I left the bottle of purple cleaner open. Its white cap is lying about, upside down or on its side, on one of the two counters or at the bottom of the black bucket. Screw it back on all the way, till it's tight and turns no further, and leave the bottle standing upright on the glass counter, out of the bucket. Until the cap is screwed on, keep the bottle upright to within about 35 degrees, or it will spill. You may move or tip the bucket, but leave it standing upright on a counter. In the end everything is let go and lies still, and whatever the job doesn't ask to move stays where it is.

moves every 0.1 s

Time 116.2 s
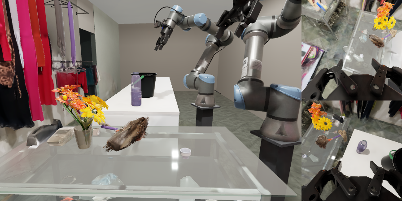C513 R515492581455588487472500596088 L562491403454588489471497596088

L498507502500503499474
L496515505499506497474
L490533510498512494475
L487546513497517492491
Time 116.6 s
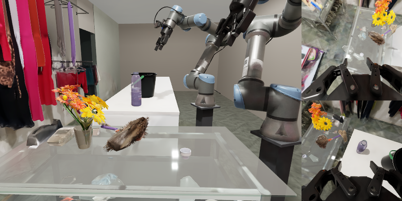C513 R515492581455588487472500596088 L560498406457590492481499598062

L482562518497523489500
L480569520496526488500
L478574523496528487500
L479574522496528487500
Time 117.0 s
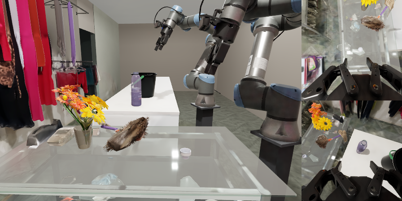C513 R515492581455588487472500596088 L553523413470595500513505599062

L479574522496528487500
L479575522496527487500
L479574522496527487500
L479574522496527487500
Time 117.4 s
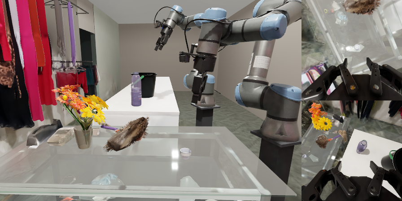C513 R515492581455588487472500596088 L545550421486599502547505588062

L481573519496525488500
L483573517497522489500
L489564512498515492500
L493556509499511495500
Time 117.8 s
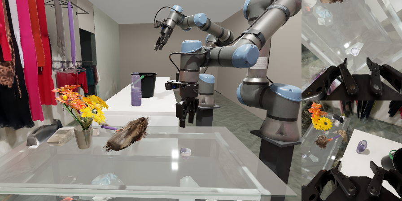C513 R515492581455588487472500596088 L540575427499600500568501573062

L497539504499505498500
L499528502
L500512500
L501505500
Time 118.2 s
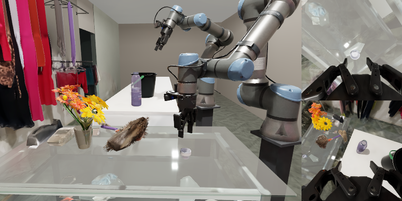C513 R515492581455588487472500596088 L539584427500600500570500571062

hold
hold
L501511498
L502521496
L503538495
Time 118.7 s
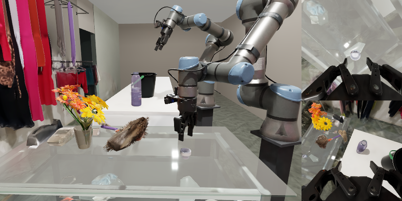C513 R515492581455588487472500596088 L539589426500600499570501571062

L502546496
L502544498
L501535499
L501520500
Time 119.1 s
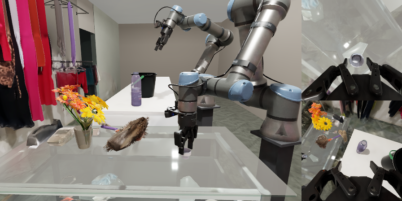C513 R515492581455588487472500596088 L540603426500600499570501571062

L500513500
L500505500
L500503500
L500501500500500500460
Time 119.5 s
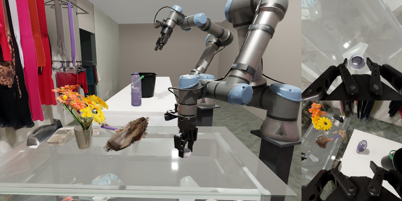C513 R515492581455588487472500596088 L540605426500600499570500571061

L501501500500500500460
L501501500500500500460
L501500500501500500460
L501500500501500500460
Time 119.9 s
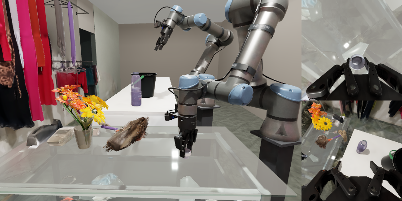C513 R515492581455588487472500596088 L540605425500600500570500571045

L501500500500500500460
hold
hold
hold
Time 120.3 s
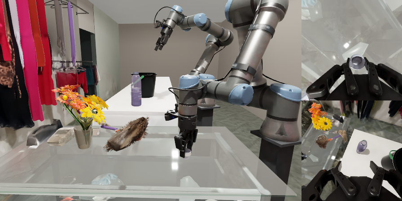C513 R515492581455588487472500596088 L540605425500600500570501571045

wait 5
L500497501
L500493501
R499501499500501499487 L500480502
R499501498501502499487 L498470501
R495504492503508495476 L494459509497499506490
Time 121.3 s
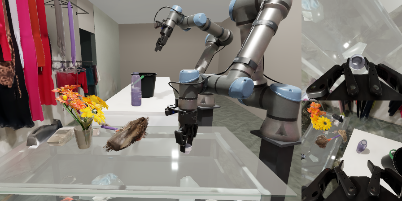C513 R515493580456589489474500597075 L540598426499600499570501571045

R493506486506513491488 L491456517495498510490
R487511477509522485490 L487455532491497518490
R485513472512527481500 L484459539490496522490
R481516467514532478500 L482462548490495527490
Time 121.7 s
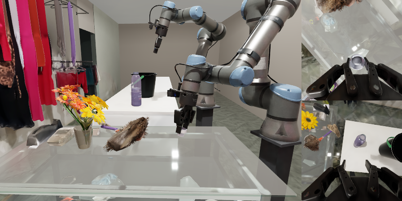C513 R511497572474596510501490600064 L535582438477597489565524573045

R481516465514533477500 L481464549492495529490
R481517464514534477500 L481464552494496531490
R482517464514534477500 L480465552497496532490
R481517464514534477500 L481465552501496532490
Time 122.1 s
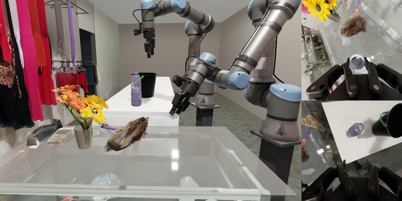C513 R504503559512595530536468588064 L528569456443580481545551574045

R481516463514534477500 L481465552503497533490
R481516463514533477500 L481465552506498533490
R482516463515533477500 L481466553509499533490
R481516463515534477500 L482466552513500532490
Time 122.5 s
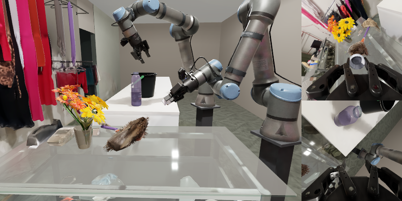C513 R498508546552579532554440559064 L521556475415551484520558579045

R481516462515534477500 L482465552514501532490
R480516462514534477500 L482466550516503531490
R480516462514534477500 L482467550518504530490
R483516463514532478500 L483467549520505528490
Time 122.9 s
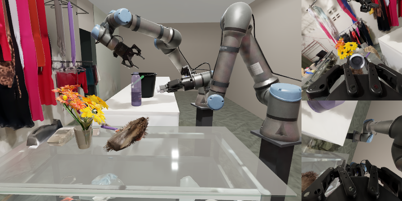C513 R491513532582555515551417523064 L515543493401516495503544590045

R487517465513531479500 L484467549521506528490
R500518471510524483500 L485468547522508526490
R511518477508519487500 L485470546523509526490
R525517486504510493500 L486473542521509522490
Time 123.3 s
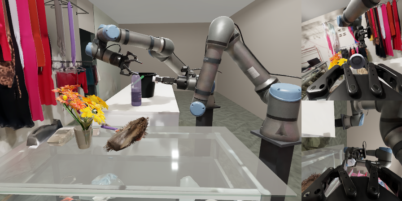C513 R491520522593535495535406499064 L509532510402483504501517599045

R530513492502505497500 L488476537519508519490
R527509497 L492483525514506513490
R519506498 L495488518510505509490
R509502499 L498496508504502504490
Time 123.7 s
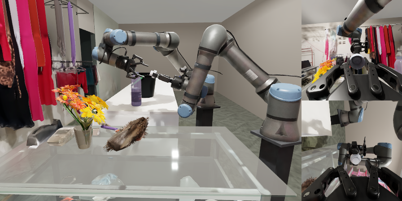C513 R500524521594534493534406497064 L506526519406466507507501600045

R504500499 L499498504
hold
hold
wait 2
R509501498
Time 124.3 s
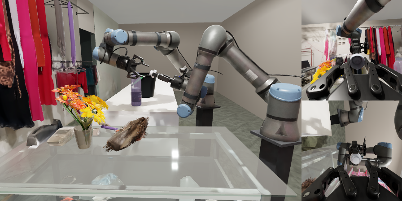C513 R500524520594534493534406497064 L506525520406466507507501600045

R517503496
R524506496
R524507497
R519506499
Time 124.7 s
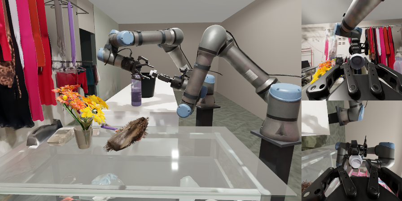C513 R508526519594534493534406497064 L506525520406466507507501600045

R512504499
R504502499
R502501500
R501500500500500500460
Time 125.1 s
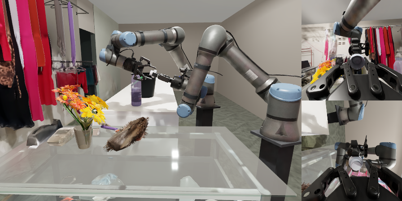C513 R510526519594534493534406497064 L506525520406466507507501600045

R501500500500500500460
R500500500500500500460
R500500500500500500460
R500500501500500500460
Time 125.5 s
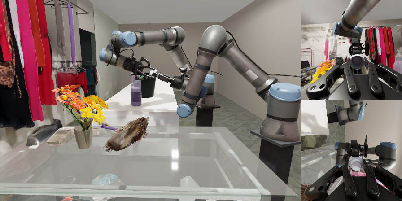C513 R510526519594534493534406497045 L506525520406466507507501600045

R500500501500500500460
R500500500500500500460
hold
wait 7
L500500500500500500520
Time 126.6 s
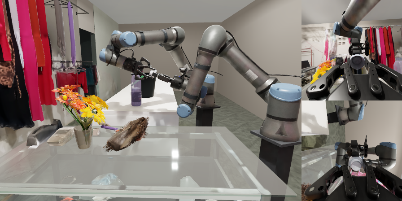C513 R510526519594534493534406497045 L506525520406466507507501600045

L500500500500500500520
L500500500500500500520
L500500500500500500514
hold
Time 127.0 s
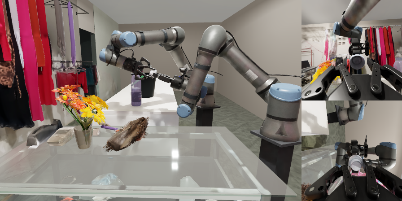C513 R510526519594534493534406497045 L506525520406466507507501600065

hold
hold
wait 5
R495498501 L507503500500501500523
R491497502 L514506500500501500523
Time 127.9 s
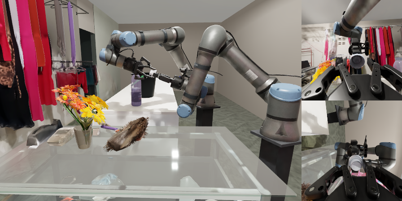C513 R509526519594534492534406497045 L507526520406466508508501600072

R482493512498499505490 L517512508498504498522
R477491521496497510490 L515516516495506496510
R472486539492494520490 L501521534490513491500
R471482550489492526490 L489524545487518488500
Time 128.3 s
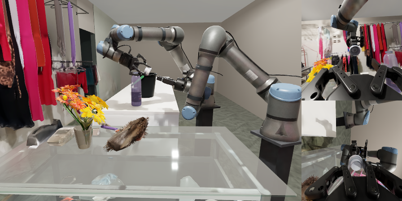C513 R501522528587548494549413505045 L510532528406474520519508598088

R471480565487489533490 L473527559486525483500
R472480570487487536490 L467527563486528482500
R473480573488484538490 L464527567488532479500
R473480573489483537490 L467527566490533478500
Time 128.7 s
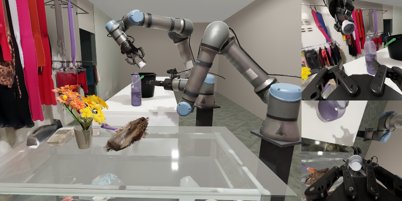C513 R491515553558581496579445528045 L499543551417502556555514582088

R473480573492481537490 L470525563493530478500
R473479574494480537490 L472522560496526480500
R476481565497481534490 L475517550498518486500
R479483558498483529490 L477515542499512490500
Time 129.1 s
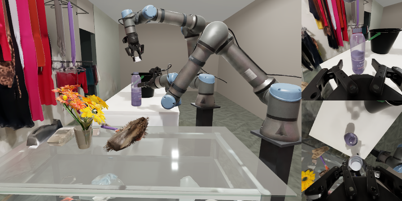C513 R481507579517599499585486551045 L489551572440523577579502561088

R485489541500488521490 L483510529500505496500
R489492530500492514490 L488507521500502498500
R495497513500496507490 L494504509
R498499506 L497502504
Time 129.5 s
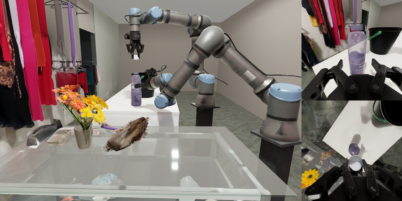C513 R478505589500600500581500559045 L485553579443524579581500558088

hold
hold
hold
R500510500 L497502506
R500520501 L495504513
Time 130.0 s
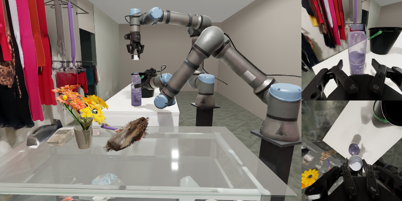C513 R478507589500600500580500559045 L484554580443524579581500558088

R500535501 L488507524
R500542502 L484509529
R500542502 L481509529
R500535502 L484508525
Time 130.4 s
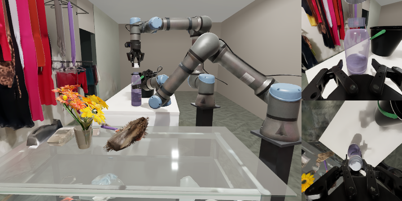C513 R478520589500600500580500559045 L478557589443524579581500558088

R500524501 L489505516
R500519500 L493504511
R500509500 L497502504
R500505500 L499501503
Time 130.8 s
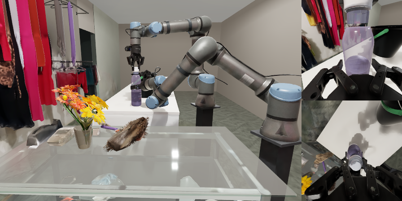C513 R478526589500600500580500559045 L476558593443524579581500558088

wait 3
R500502500
R500503500
R500503500
R500503500
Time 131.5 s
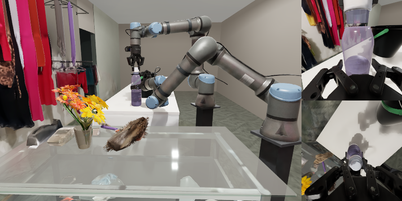C513 R478527589500600500580500559045 L476558593443524579581500558088

R500503500
R500503500
R500503500
R500503500
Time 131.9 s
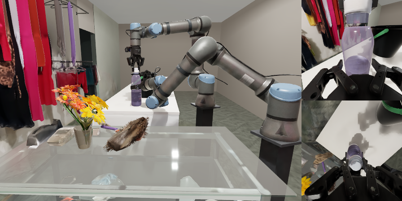C513 R478528589500600500580500559045 L476558593443524579581500558088

R500504500
R500503500
R500503500
R500503500
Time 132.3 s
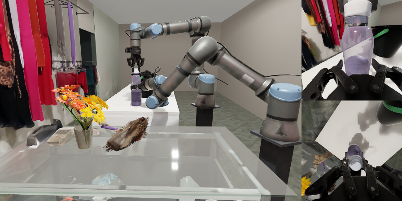C513 R478529589500600500580500559045 L476558593443524579581500558088

R500503500
R500503500
R500503500
R500503500
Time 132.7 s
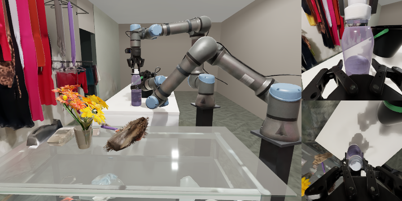C513 R478530589500600500580500559045 L476558593443524579581500558088

R500503500
R500503500
R500503500
R500503500
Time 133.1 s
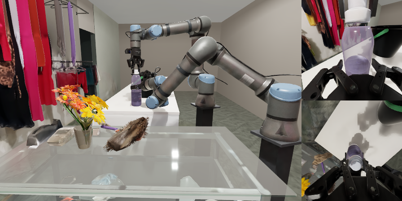C513 R478531589500600500580500559045 L476558593443524579581500558088

R500503500
R500503500
R500500500
hold
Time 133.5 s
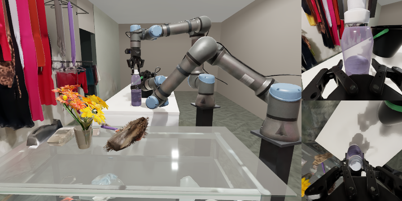C513 R478531589499600500580501559045 L476558593443524579581500558088

R500499500
hold
hold
hold
L500500500500500500460
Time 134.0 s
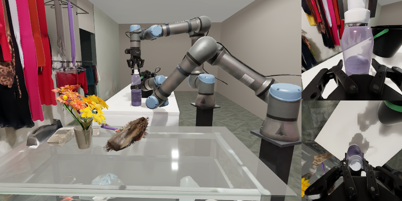C513 R478531589500600500580500559045 L476558593443524579581500558087

L500500500500500500460
L500500500500500500460
L500500500500501500460
L500500500500501500460
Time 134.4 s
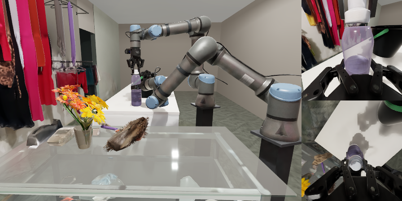C513 R478531589500600500580500559045 L476558593444525579581500558075

L500500500500500500460
hold
hold
hold
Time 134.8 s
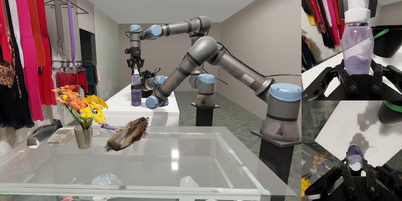C513 R478531589500600500580500559045 L476558593443525579581500558075

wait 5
R500500500500503501490
R500501500500506501490
R500501500500511501490
R500501500500513500490
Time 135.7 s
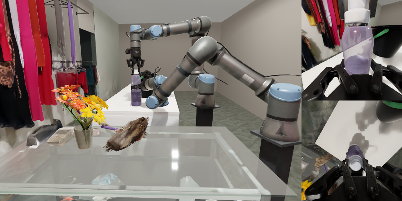C513 R477531589499600500585501552045 L476558593443525579581500558075

R500501500500521500490
R501502500500527500490
R501502500500532500490
R501502500500532500490
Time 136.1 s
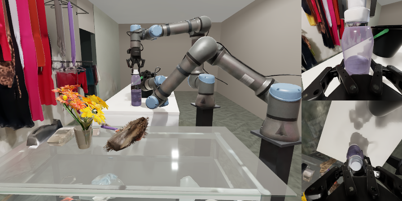C513 R477531589499600500593501536045 L476558593443525579581500558075

R501504500499545499490
R501505500499553500490
R501503500500538500490
R501503500500531499490
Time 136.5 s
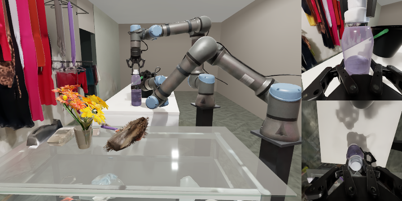C513 R477531589499600499600501498045 L476558593443524579581500558075

R501505500500549500490
R500505500500553500490
R501504500500538499490
R502503501500531499490
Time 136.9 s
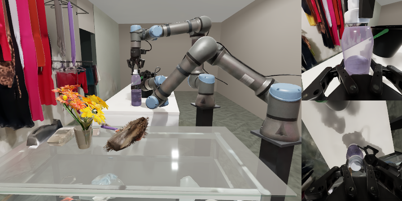C513 R477531589499600499586501449045 L476558593443524579581500558075

R501504501500542499490
R502503501500531499490
R502504501500531499490
R502504500500537499490
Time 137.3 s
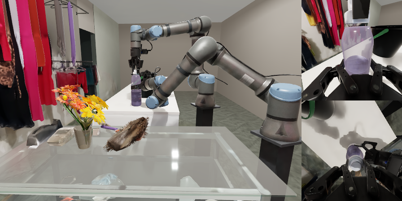C513 R477532589498600500563501422046 L476558593443524579581500558075

R501505500500550499490
R500500500500500500460
R500500500500500500460
R500499500500497500460
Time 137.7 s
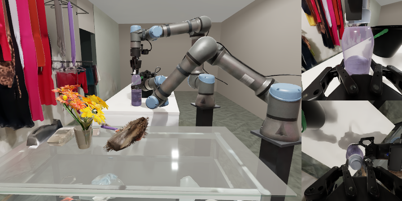C513 R477532589498600500547500412046 L476558593444524579581500558075

R500499501500513500490
hold
hold
R500499500500504500490
R500500500500509500490
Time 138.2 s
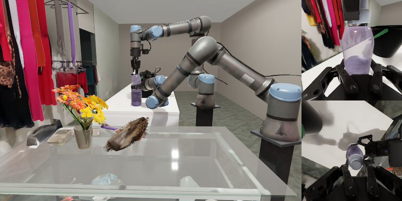C513 R477532589498600500539500408046 L476558593443524579581500558075

R500501500500513500490
R500501500500513500490
R500500500500500500490
R500500500500500500490
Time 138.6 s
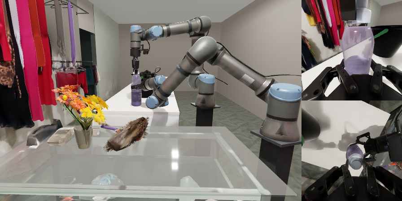C513 R476532589498600500530500405046 L476558593443524579581500558075

hold
R500500500500504500490
hold
hold
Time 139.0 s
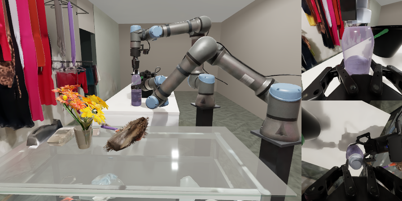C513 R476532589498600500529500404046 L476558593443524579581500558075

L499500499500500500514
L499500499500500500513
L499500499500500500513
L500500500500500500509
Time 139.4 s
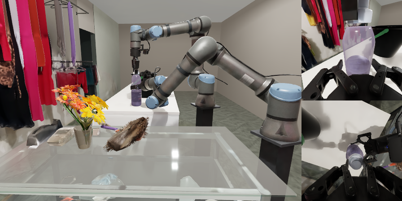C513 R476532589498600500529500404045 L476558593443524579581500558088

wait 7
L503499497
L505498493
L513493481
L519489470
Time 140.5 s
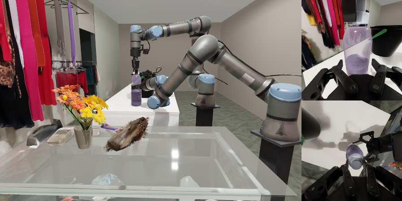C513 R476532589498600500529500404045 L479557589444525579581500558088

L528480456500498499500
L531475448499496497500
R500497500 L532466440499493495500
R500494500 L530462438498491494500
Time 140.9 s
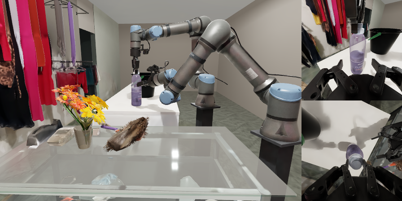C513 R477531589498600500529500404045 L490548570440528575578497563088

R502486496500499500490 L528459437498489492500
R504481492500498500490 L527459436497488491500
R510479479500494501490 L527461435498488491500
R515481469500491501490 L528463434498488491500
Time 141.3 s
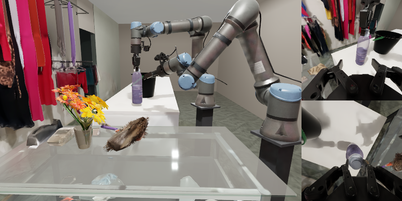C513 R479525584498600500533500406045 L500533547434537565567492574088

R523488453500487501490 L529466433498487491500
R528496446500485500490 L529467432497487491500
R531501440500483500490 L530470431497487491500
R531501439500483500490 L530472430497487490500
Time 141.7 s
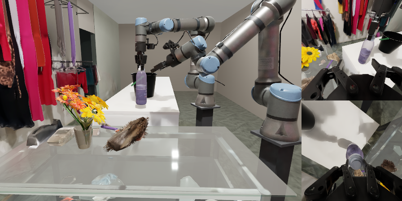C513 R488524565498600500551501414045 L510521522429547552553487584088

R531501439499483500490 L531476429497486490500
R531501439499483500490 L531478428497486490500
R531501439500483500490 L531482428497486491500
R531501438500483500490 L531484428497486490500
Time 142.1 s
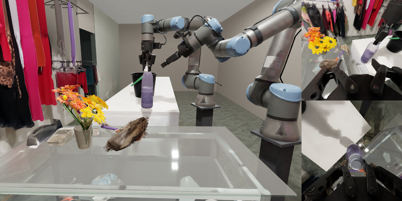C513 R500524542498600499568500427045 L522514496428558538536485592088

R531502439500483500490 L532488427497486490500
R531502439500483500490 L533490426497486490500
R531502438500483500490 L531494429497487491500
R531501438500483500490 L530496434497488491500
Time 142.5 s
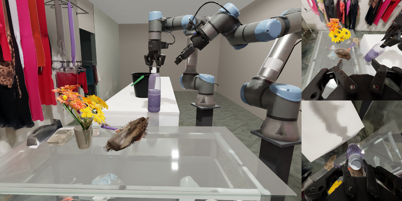C513 R511525520499600499582500443045 L533510470431568523518485597088

R530504440499484500490 L523498447498490492500
R528507442499486500490 L518498459498492494500
R525516449500490500490 L509500477499496497500
R522521454500492500490 L505499487
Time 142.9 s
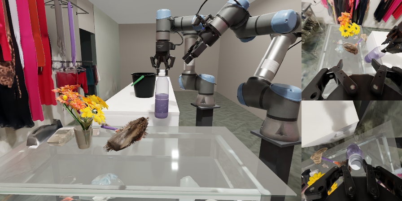C513 R521528499499600498590500457045 L539510456434573516508487599088

R516530467500496500490 L501500497
R512535476
R507533488
R504528492
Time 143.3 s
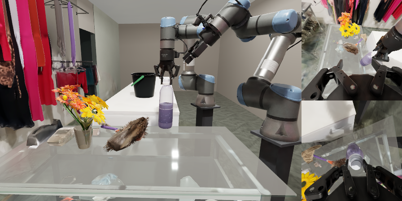C513 R525540491499600498591500459045 L539510456434573516508487599088

R501519498
R500514499
R500507500
R500504500
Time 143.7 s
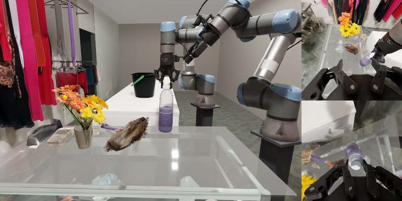C513 R525544491499600498591500459045 L539510456434573516508487599088

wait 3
R500502500
R500502500
R500503500
R500503500
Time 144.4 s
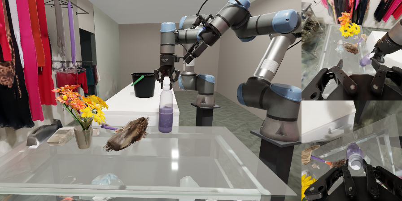C513 R525545491499600498591500459045 L539510456434573516508487599088

R500503500
R500503500
hold
R500502500
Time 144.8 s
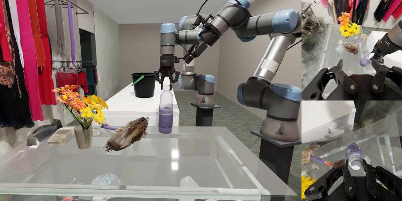C513 R525546491499600498591500459045 L539510456434573516508487599088

R500502500
R500503500
R500504500
R500503500
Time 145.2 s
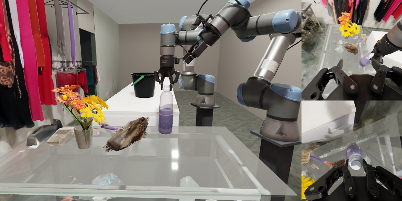C513 R525547491499600498591500459045 L539510456434573516508487599088

R500503500
hold
R500502500
R500503500
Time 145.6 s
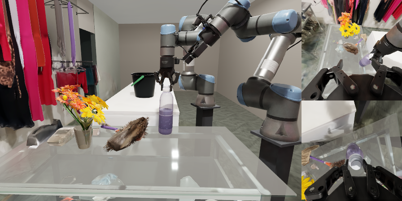C513 R525547491499600498591500459045 L539510456434573516508487599088

R500503500
R500503500
R500500500
hold
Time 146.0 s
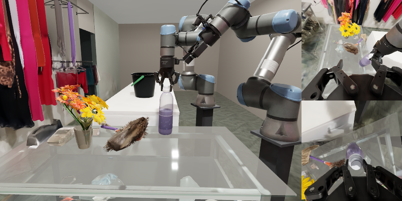C513 R525548491499600498591500459045 L539510456434573516508487599088

R500499500
hold
hold
hold
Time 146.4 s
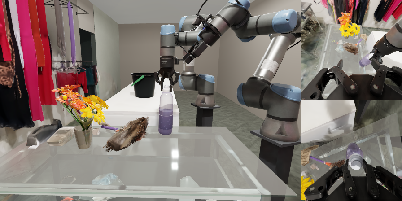C513 R525548491499600498591500459045 L539510456434573516508487599088

R500499500500500500526
R500499500500500500526
R500500500500500500526
R500500500499500500521
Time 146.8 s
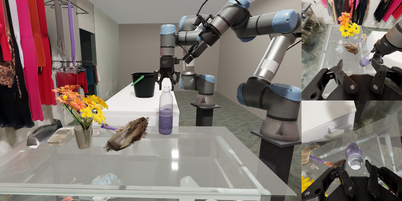C513 R525547490499600498591500459067 L539510456434573516508487599088

R500500500500500500509
hold
hold
hold
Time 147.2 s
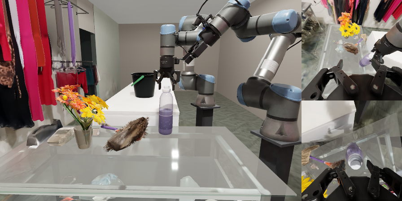C513 R525547491499600498591500459071 L539510456434573516508487599088

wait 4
R500496500
R500491501
R500474501
R500460501
R500447500
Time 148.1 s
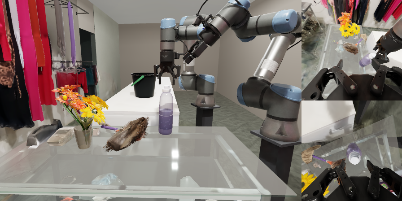C513 R525538491499600499591500459071 L539510456434573516508487599088

R500445501
R500455500
R500467501
R500484500
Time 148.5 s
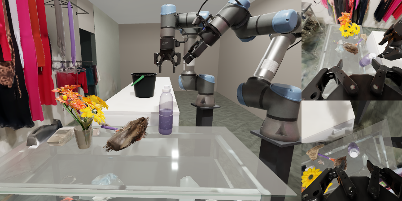C513 R525524491499600499591500459071 L539510456434573516508487599088

R500491500
R500498500
R500498500
R500498500
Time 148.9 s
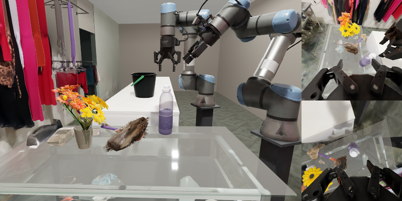C513 R525523491499600498591500459071 L539510456434573516508487599088

hold
hold
hold
hold
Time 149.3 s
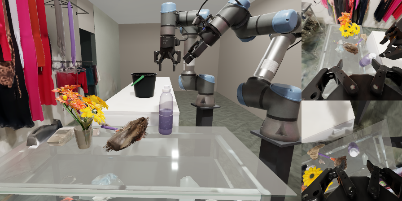C513 R525523491499600498591500459071 L539510456434573516508487599088

hold
hold
hold
hold
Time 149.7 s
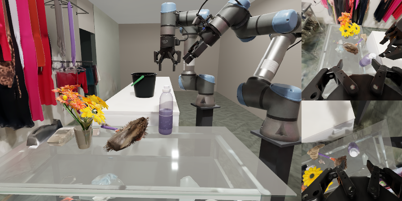C513 R525522491499600498591500459071 L539510456434573516508487599088

done
